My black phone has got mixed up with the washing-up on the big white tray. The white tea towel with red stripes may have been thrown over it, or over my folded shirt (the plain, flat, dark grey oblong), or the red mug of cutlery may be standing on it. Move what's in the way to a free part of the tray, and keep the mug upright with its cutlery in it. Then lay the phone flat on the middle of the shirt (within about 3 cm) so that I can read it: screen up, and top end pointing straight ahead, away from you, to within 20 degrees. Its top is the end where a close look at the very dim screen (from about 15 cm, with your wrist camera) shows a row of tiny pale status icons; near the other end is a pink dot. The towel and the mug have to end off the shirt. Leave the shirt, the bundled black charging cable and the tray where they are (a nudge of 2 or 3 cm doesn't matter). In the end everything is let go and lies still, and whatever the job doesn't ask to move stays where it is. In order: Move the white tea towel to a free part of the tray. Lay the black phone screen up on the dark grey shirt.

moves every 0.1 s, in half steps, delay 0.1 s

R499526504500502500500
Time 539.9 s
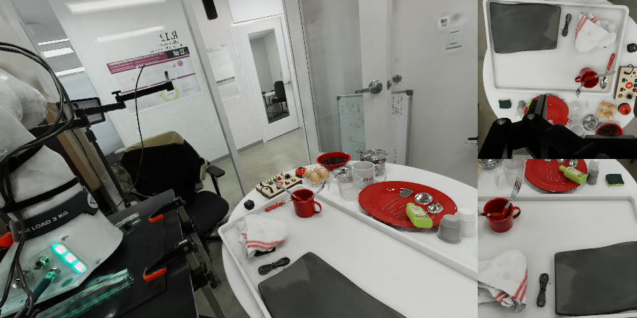C520 R501470359502600504453497588088e384398323

R498550511500506500500
R497590521500510500500
R497620530499514499500
R494644536499518499500
R493654540500520500500
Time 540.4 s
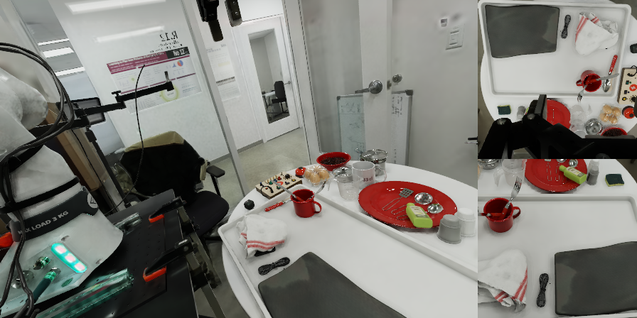C520 R500485361502600503457498590088e386397324

R492658541500520500500
R492658541500520500500
R492656544501522499500
R492656544501522499500
R494656546503522500500
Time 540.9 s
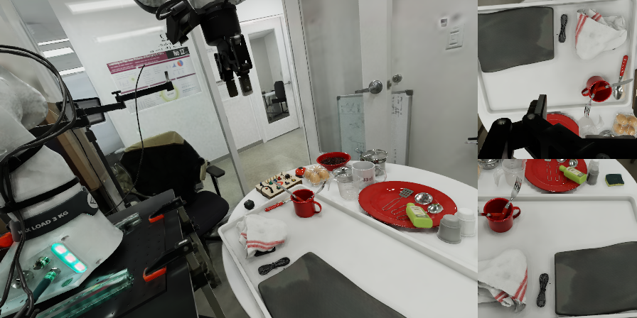C520 R499515367502600501467500595088e398397330

R494658546501522501500
R495658547501522501500
R495660547501520501500
R496662548501520501500
R498662547501522501500
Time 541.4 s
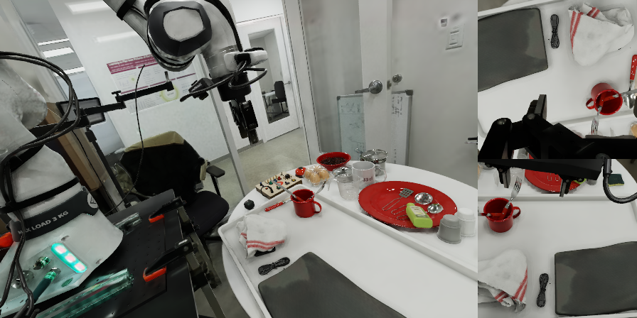C520 R497541373502600501477500597088e415399338

R498664547501522501500
R501664547501522501500
R504664549501522501500
R508666551499522501500
R509660549499522501500
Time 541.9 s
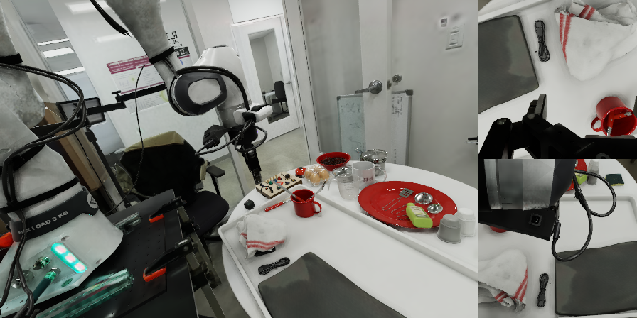C520 R494572380500600500489500599088e439413352

R509654546500520500500
R513632539500518500500
R513614533500516500500
R514586529501514499500
R514566526500510497500
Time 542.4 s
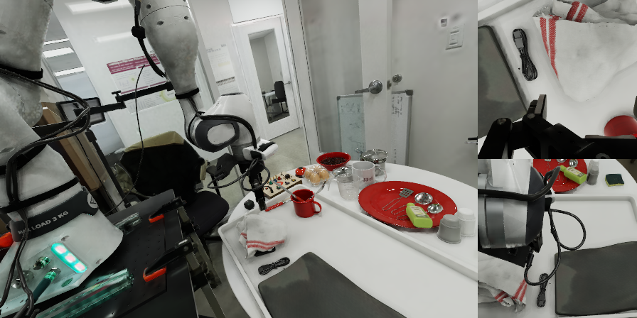C520 R493594384498600500498500600088e453429363

R512540522500508497500
R511522518500506497500
R509508514500506497500
R510502509501506496500
R507500507
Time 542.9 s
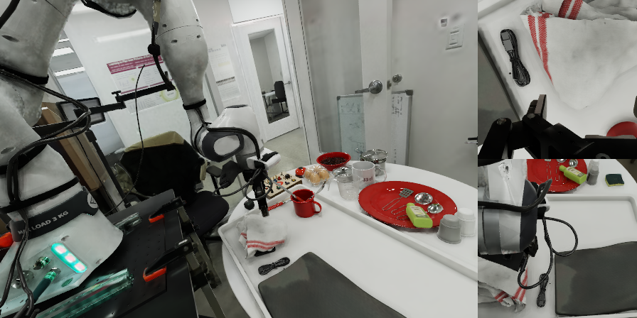C520 R494601387499600500500500600088e456436366

R506500505
R503500506
R502502504
hold
hold
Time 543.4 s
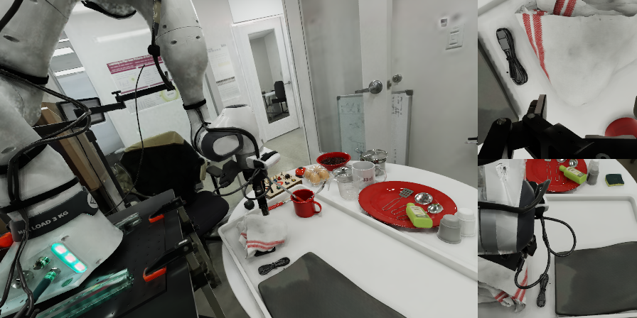C520 R494601388500600500502500600088e456436367

R503502497
R503500497
hold
hold
hold
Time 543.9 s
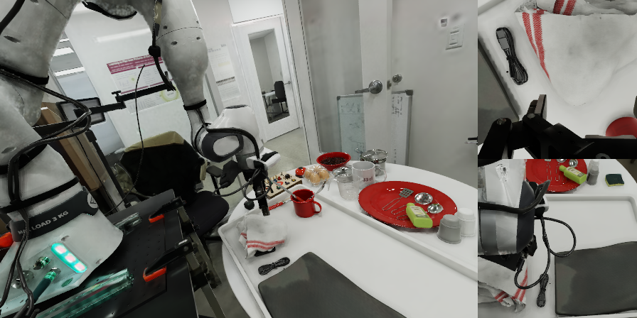C520 R494601387500600500502500600088e456437367

hold
R511520500
R525540499
R541564500
R550584499
R540572501
R535576500
R534576501
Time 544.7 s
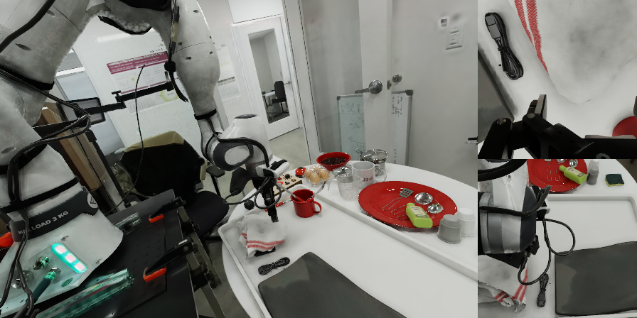C520 R500610388501600499504501600088e460446369

R528576502
R524578500503494503500
R517576499503494503500
R511570500503494503500
R509552502501494501500
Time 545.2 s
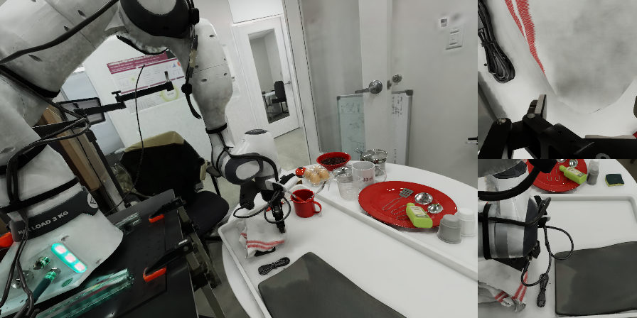C520 R504624387500600499504501600088e465458370

R506544505503494500500
R504536504503494500500
R502532504503494500500
R500528503504494501500
R497524503504494501500
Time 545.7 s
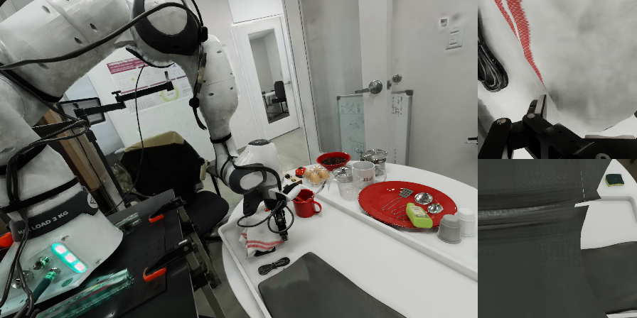C520 R504631387500600499504501600088e466465371

R493520505504494501500
R490518505504494501500
R487518505504494501500
R490514505503494503500
R493510507503494503500
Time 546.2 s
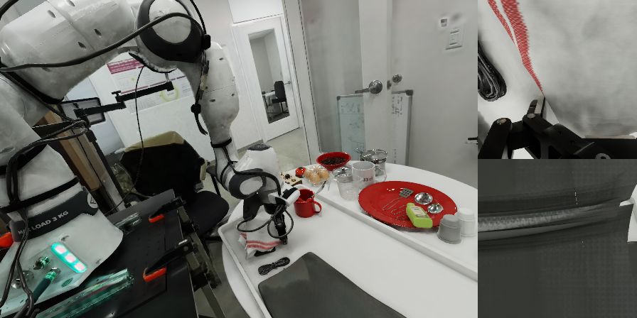C520 R503634387500600499504501600088e466468371

R498504509504494501500
R498502509504494501500
R496502507504494501500
R497502506503494503500
R497502506
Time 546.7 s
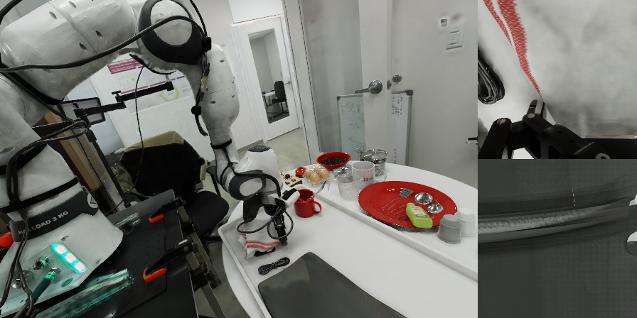C520 R502635387500600499503501600088e466469371

hold
hold
hold
hold
hold
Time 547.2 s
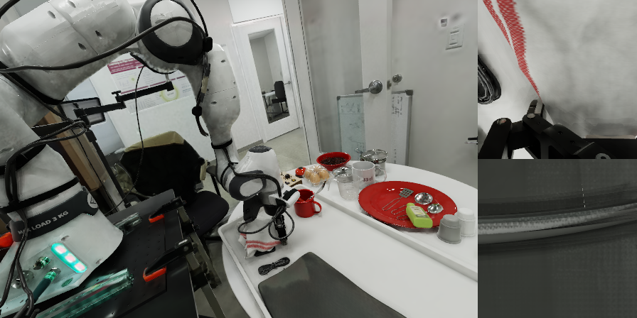C520 R502635388500600500501500600088e467469370

hold
hold
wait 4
R499500499500502500463
R499500499500502500463
R499500499500502500466
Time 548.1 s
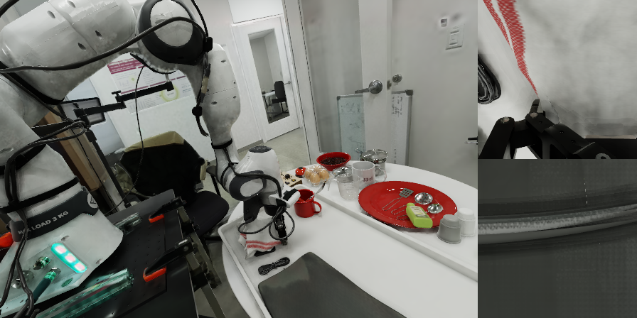C520 R502635388500600500501500600080e467469369

R499500499500502500476
R499500499500502500485
R499500499500502500487
R499500499500502500487
R499500499500502500487
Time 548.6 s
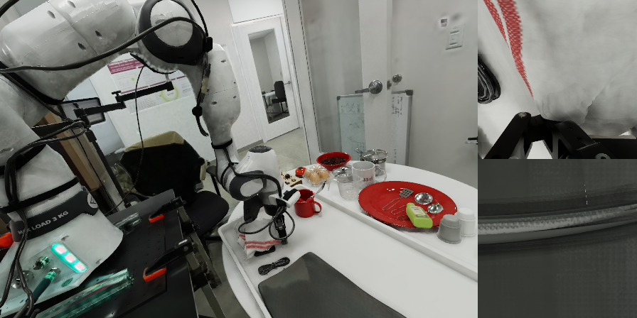C520 R502635388500600500501500600064e467469369

hold
hold
hold
hold
hold
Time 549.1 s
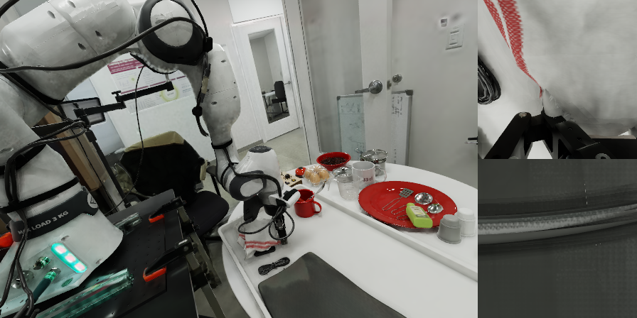C520 R502635388500600500502500600064e467469369

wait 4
R493480499
R487464499
R476430500
R466400501
R462374503
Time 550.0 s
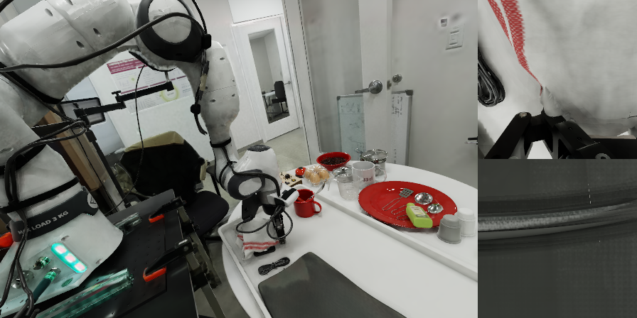C520 R500631387499600500502500600064e466464369

R462356503
R465342503
R466336501
R473326497
R480322492497500500490
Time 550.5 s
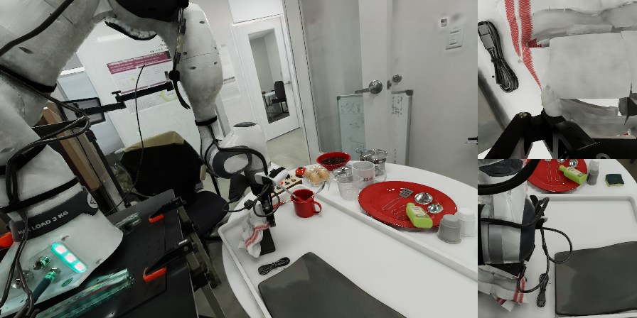C520 R496609389500600501501499600064e460444367

R514334472497492500490
R546350453497486500490
R582390431497478500490
R607428416499470501490
R624464412500466500490
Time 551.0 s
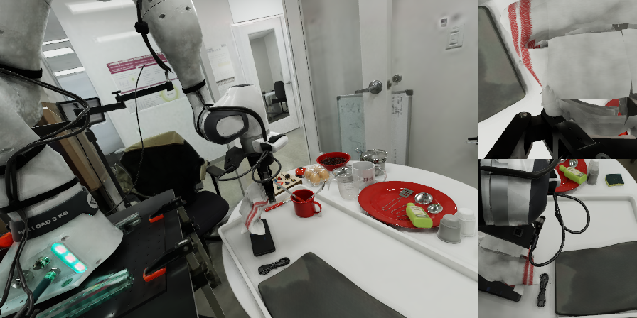C520 R504587382500600500495500600064e453428359

R637486419500464500490
R646500438500462500490
R654508459500460500490
R659514480500460500490
R665516491500460500490
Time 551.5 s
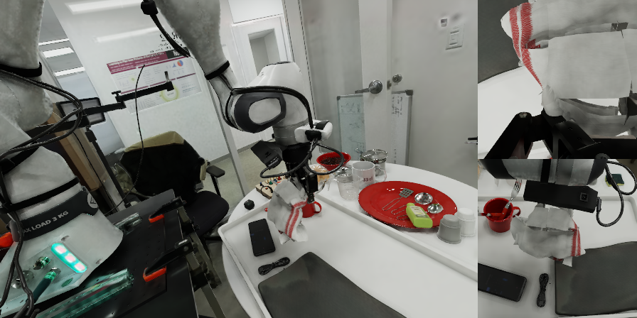C520 R526584367500600500479500598064e459430348

R667520501501460501490
R672524505501462501490
R662542507501464499490
R653562507501466499490
R612590508501474499490
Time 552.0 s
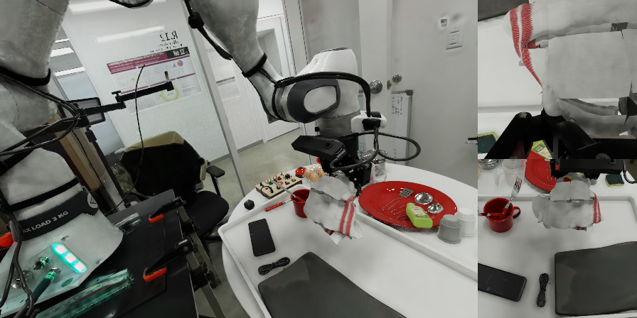C520 R552587365499600500460500592064e468444345

R578610509501482499490
R551614512501488499490
R540608515500490500490
R543596518500490497490
R546588518500490497490
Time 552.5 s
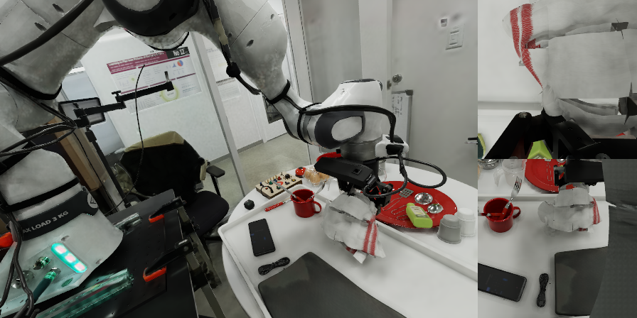C520 R561608366498600500455499589064e475467345

R546582518500490497490
R543580518500492497490
R540572518500492497490
R539566520498492496490
R536552517498492496490
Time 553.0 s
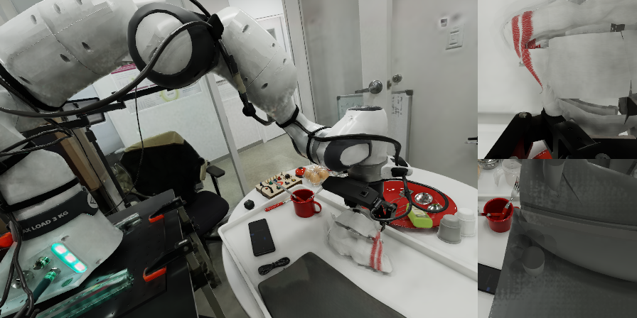C520 R564622367498600500455499589064e476483345

R533540517498492496490
R529524513500492497524
R525510512500492497524
R520502510500492497524
R517498511500492497515
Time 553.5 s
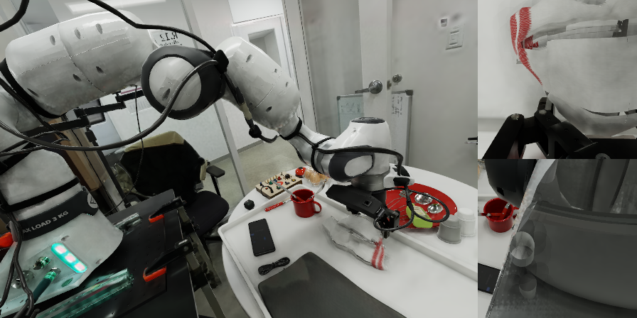C520 R567628368499600500455499589078e475493346

R513496509500492497506
R513496509499490499500
R509498508499492499500
R506498505
hold
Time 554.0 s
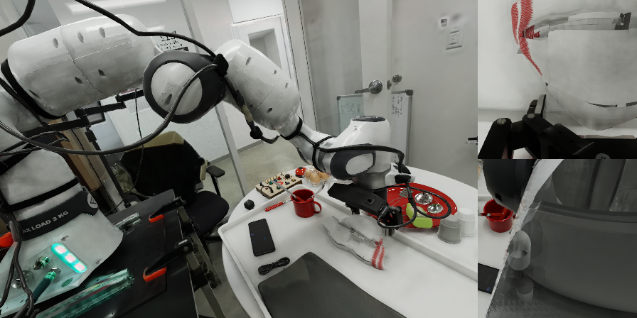C520 R568627369500600500452500588088e474494346

hold
R500502494
R500500494
R500500494
R501498496
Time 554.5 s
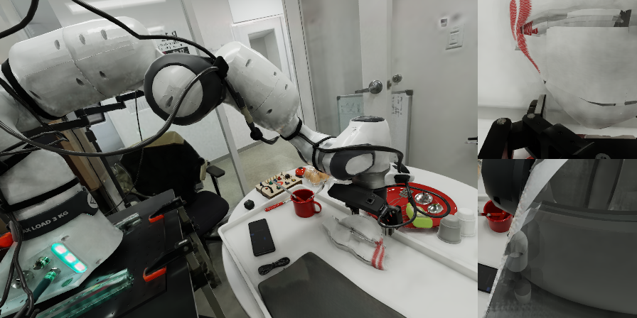C520 R568628369500600500451500587088e474495347

hold
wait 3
R500480500
R500462500
R500432500
R494406500
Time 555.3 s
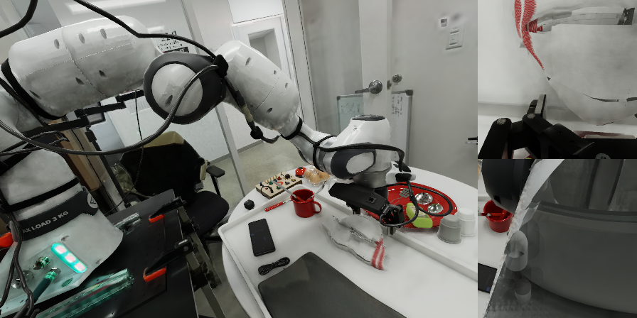C520 R570625369501600500451501587088e474491347

R467384500500494503500
R439370498500486503500
R387396499500470503500
R342426501500456503500
R306462504502448504500
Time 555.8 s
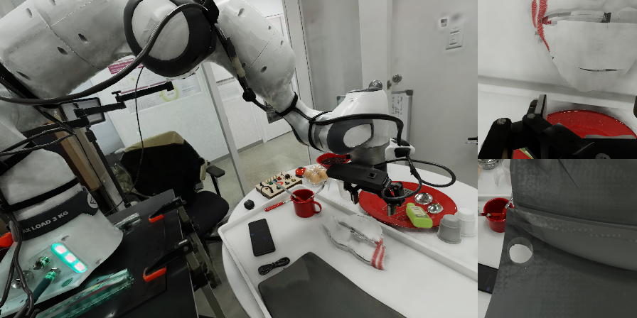C520 R566608369502600498442502581088e475473347

R285484509503442506500
R285492515504440504500
R293488522504440501500
R303484531504440501500
R309480540506440500500
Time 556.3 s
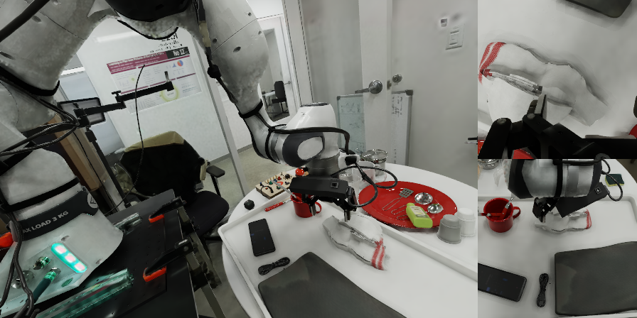C520 R533612372499600498416500554088e472456348

R318478550504440498500
R324478556504440498500
R333482561503440497500
R340486565503440497500
R357498561503446497500
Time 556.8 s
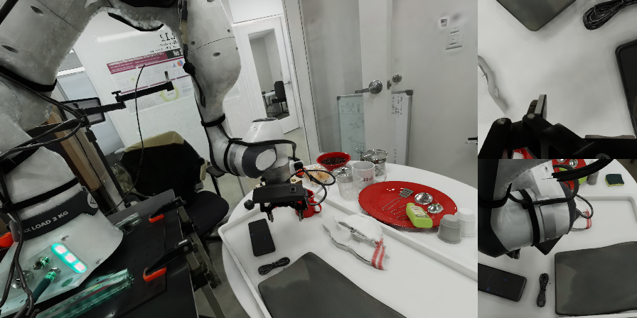C520 R505614382499600499403499522088e468450356

R371510558503450497500
R400524544503462497500
R424540533503470497500
R454544518504480498500
R475544510506488497500
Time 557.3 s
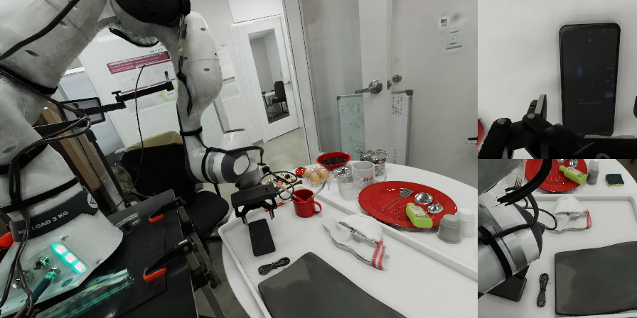C520 R484619392499600497400498496088e462451371

R493528505506494497500
R503516506507496495500
R503504508506498497500
R500498511506498497500
R498494511507498498500
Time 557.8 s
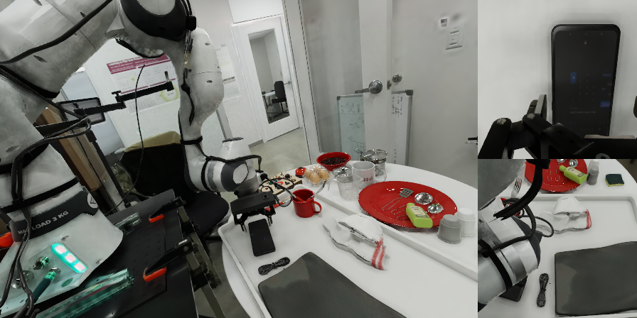C520 R482624391499600497400499493088e462457374

R496494510507498498500
R495496509
R494498503
R493498499
R493498499
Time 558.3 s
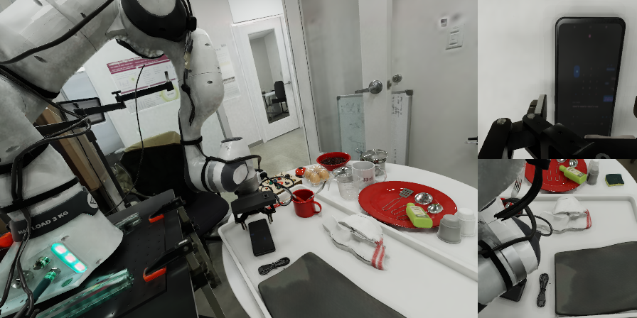C520 R483624393500600500400500492088e462457374

R496496499
R499496499
hold
hold
hold
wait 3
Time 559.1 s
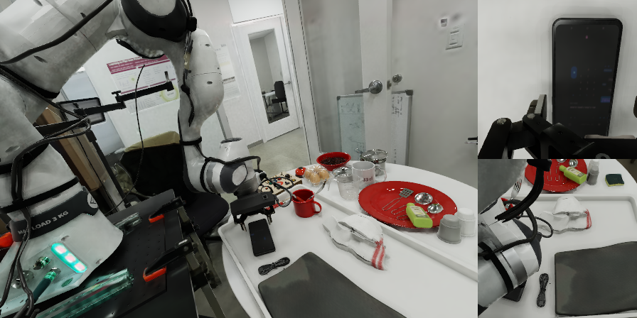C520 R482624392500600500400500492088e462457374

R499496501
R499496501
R499498501
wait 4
R500514503
R503530506
R505544507
R506554508
R509554508
R509554508
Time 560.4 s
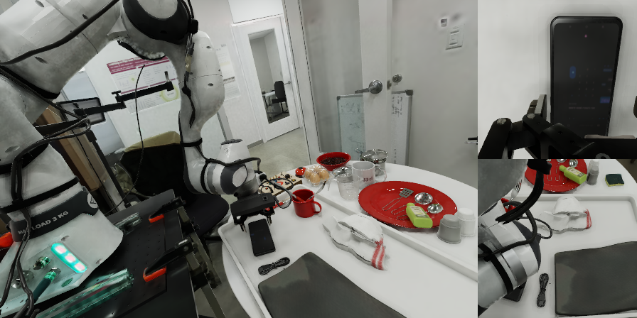C520 R482626393499600500400499491088e462459374

R510550507
R510542507
R510540507
R510540507
R507536507
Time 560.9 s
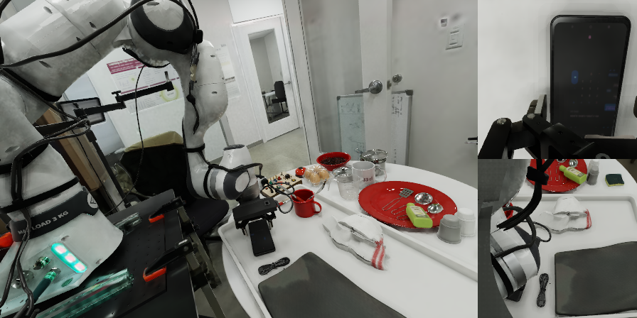C520 R482630393499600500400499491088e463463375

R507538507
R507540507
R507536507
R507532507
R507528507
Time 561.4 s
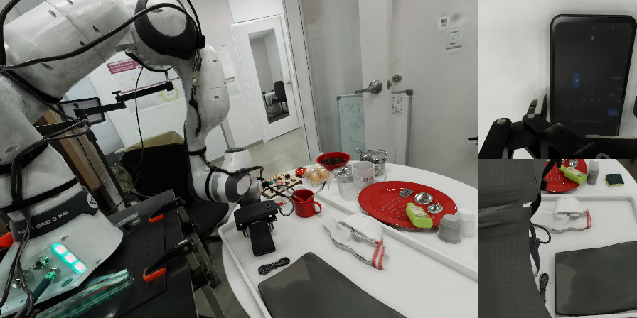C520 R482633393499600500400499491088e463466375

R507524507
R507522507
R504516504
R503510503
hold
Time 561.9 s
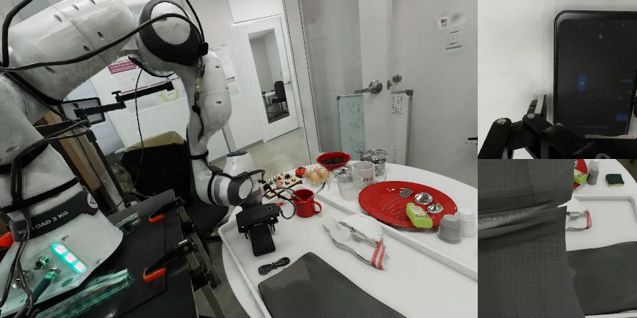C520 R483636394499600500400500491088e464469375

hold
R500494500
R499494499
R499494499
R499494499
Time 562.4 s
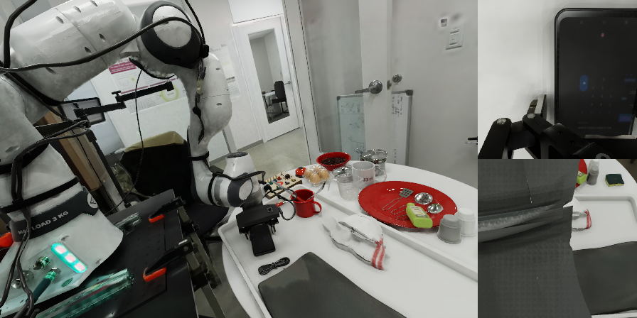C520 R483637394500600501400500492088e464470376

R500494497
R500494497
R501494496
R501494496
R500494494
R500496494
R497496494
R497496494
R497498497
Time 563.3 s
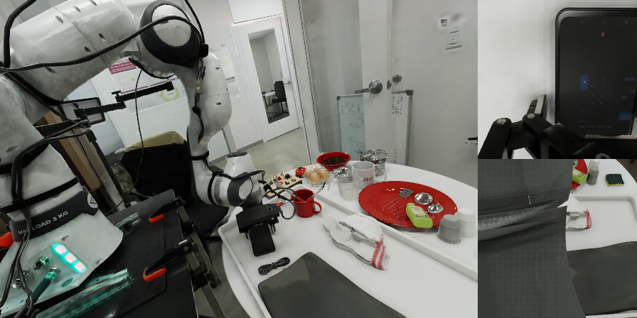C520 R483636394500600500400500492088e464469376

hold
hold
hold
hold
R500500500499500499460
R500500500499500499460
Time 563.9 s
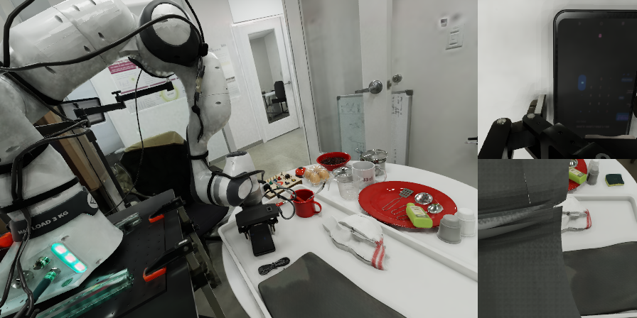C520 R483636394500600500400500492085e463469376

R500500500500500500460
R501500501500502500460
R501502501500502500460
R501502501500502500460
hold
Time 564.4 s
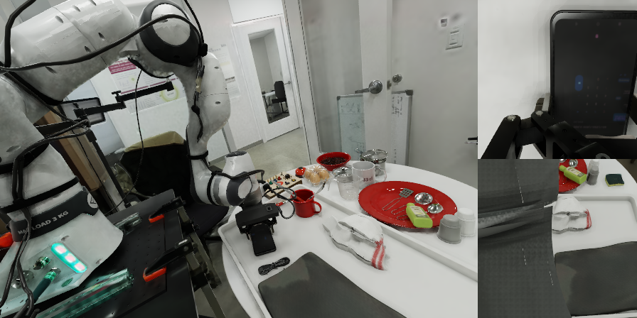C520 R483636394500600500400500491078e463468376

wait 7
R500484500
R500468500
R505436488500506500490
R509406476500512500490
R524408432499532501490
R538418391500548503490
R546444358499560504490
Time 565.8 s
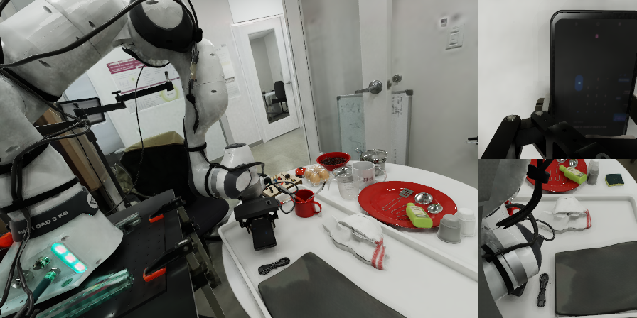C520 R486627391502600500400502501078e464462373

R550464342499566504490
R550478345500568503490
R549484355502568504490
R549486363503568503490
R551486368503570503490
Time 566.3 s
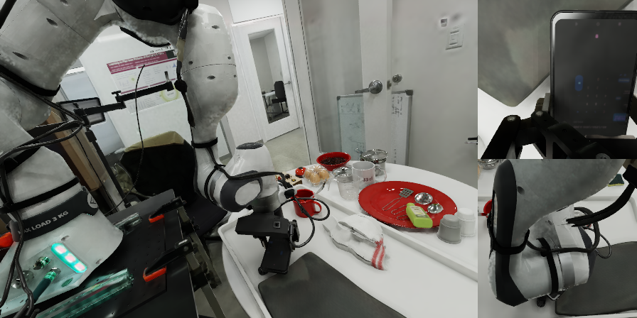C520 R498623361501600499409501542078e471456353

R553488375503568503490
R557488379503566503490
R556492391503562503490
R555494398503558503490
R548498412503552503490
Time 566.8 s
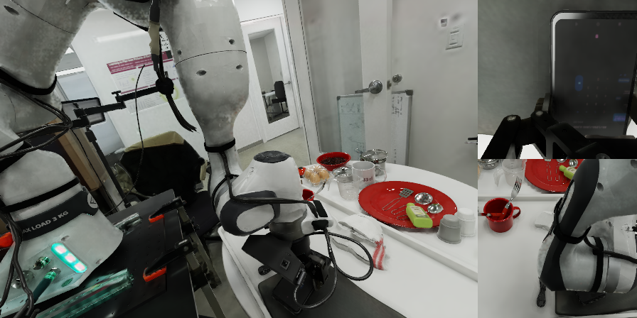C520 R509622333501600499438502578078e474456332

R543500423503546503490
R537510439503538503490
R530518452503532503490
R521532474503520503490
R514542491503510503490
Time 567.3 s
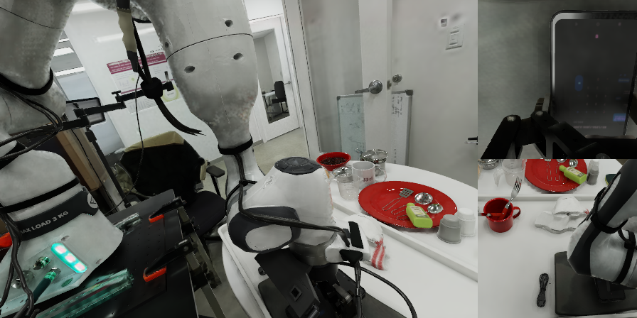C520 R515622319500600499458501591078e474457322

R506544503503506503490
R505544507
R506540505
R509536502
R510526501
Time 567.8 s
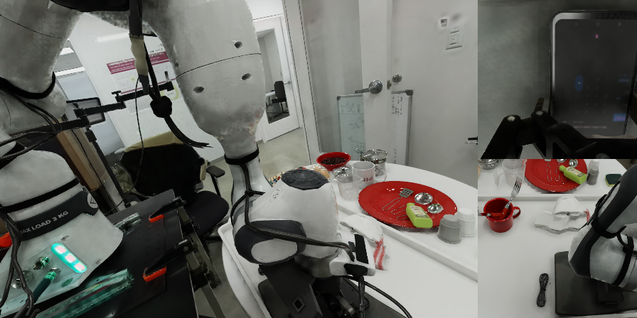C520 R514628320499600499460500592078e475462321

R510518501
R508512500
R507508501
R504506501
R501506501
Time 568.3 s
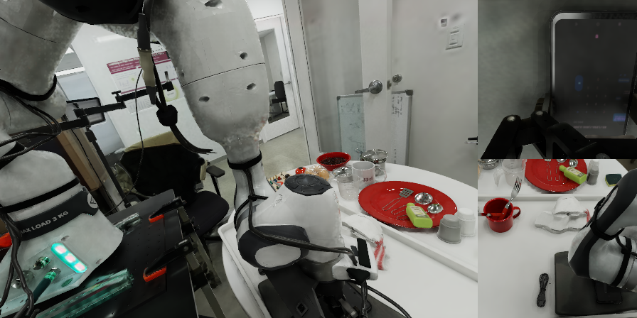C520 R516630320500600499460500592078e475464321

R499504499
R499504499
R496504499
R496504499
R496504499
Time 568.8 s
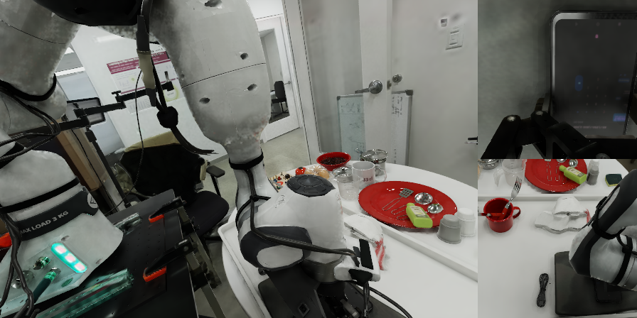C520 R516630320500600500461500592078e475465320

R496504499500498500514
R496504499500498500510
R496504499500498500510
R497502500500498500505
R503498500
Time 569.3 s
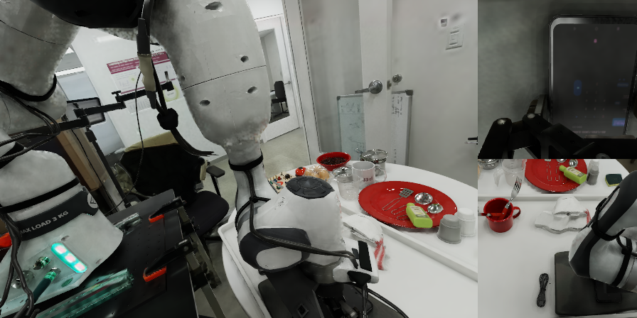C520 R515631320499600500461499592088e476465320

R507494501
R506494500
R504494501
R501494501
R500496500
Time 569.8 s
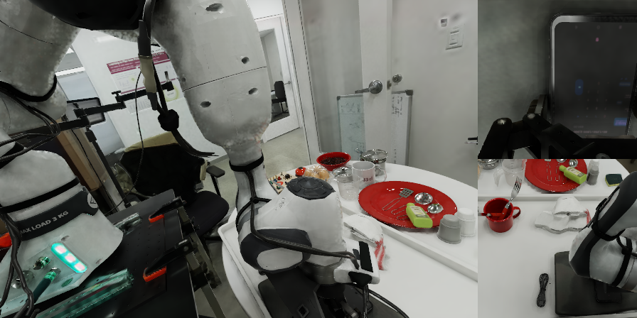C520 R516631320499600500461500592088e476466320

R500496500
R500484500
R500474500
R499452501
R494430500
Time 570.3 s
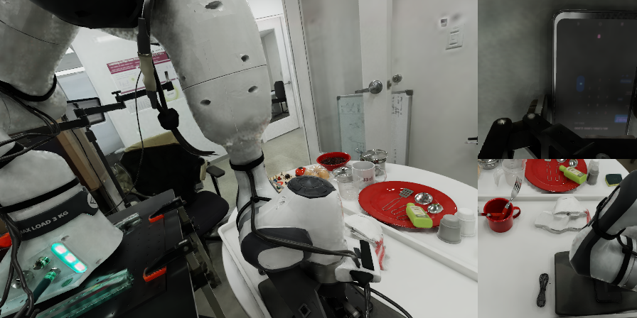C520 R517630319500600500460500592088e475463320

R489400500
R485374502
R479358502
R476350502
R472368501
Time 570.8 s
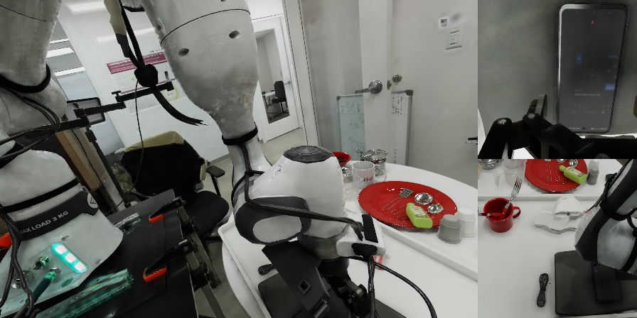C520 R519612320501600500460501592088e471450320

R470388500
R469428499
R470458500
R475482501
R477492501
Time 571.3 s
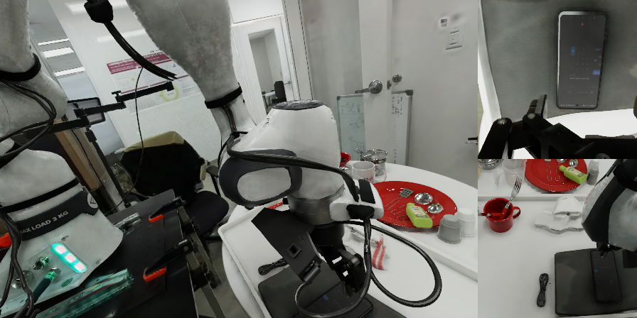C520 R518599320501600500460501592088e465437320

R483494501
R487494499
R490492499
R493492499
R497494500
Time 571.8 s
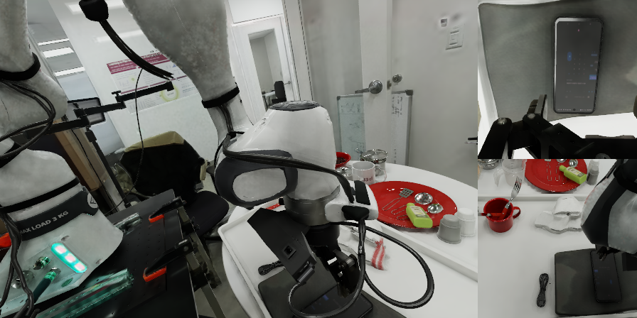C520 R516599320500600500460500592088e465436320

R499496501
hold
hold
hold
hold
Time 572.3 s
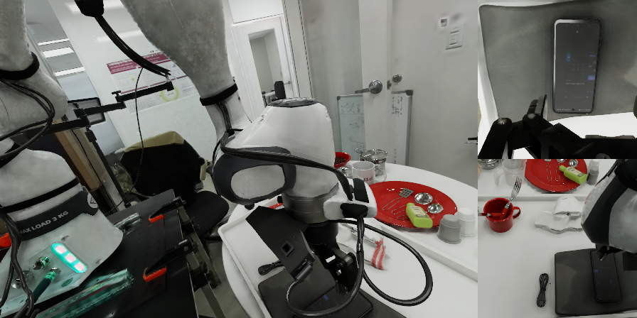C520 R516598320499600500460500592088e464435320

hold
hold
hold
hold
hold
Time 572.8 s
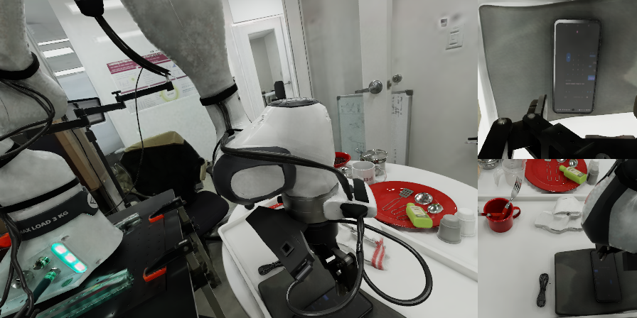C520 R516598320499600500460500592088e464435320

hold
hold
hold
hold
hold
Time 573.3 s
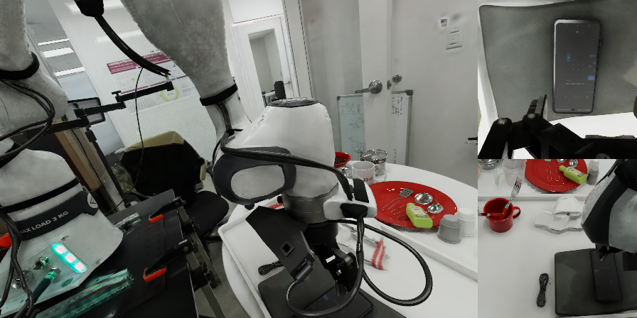C520 R516598320499600500460500592088e464435320

done
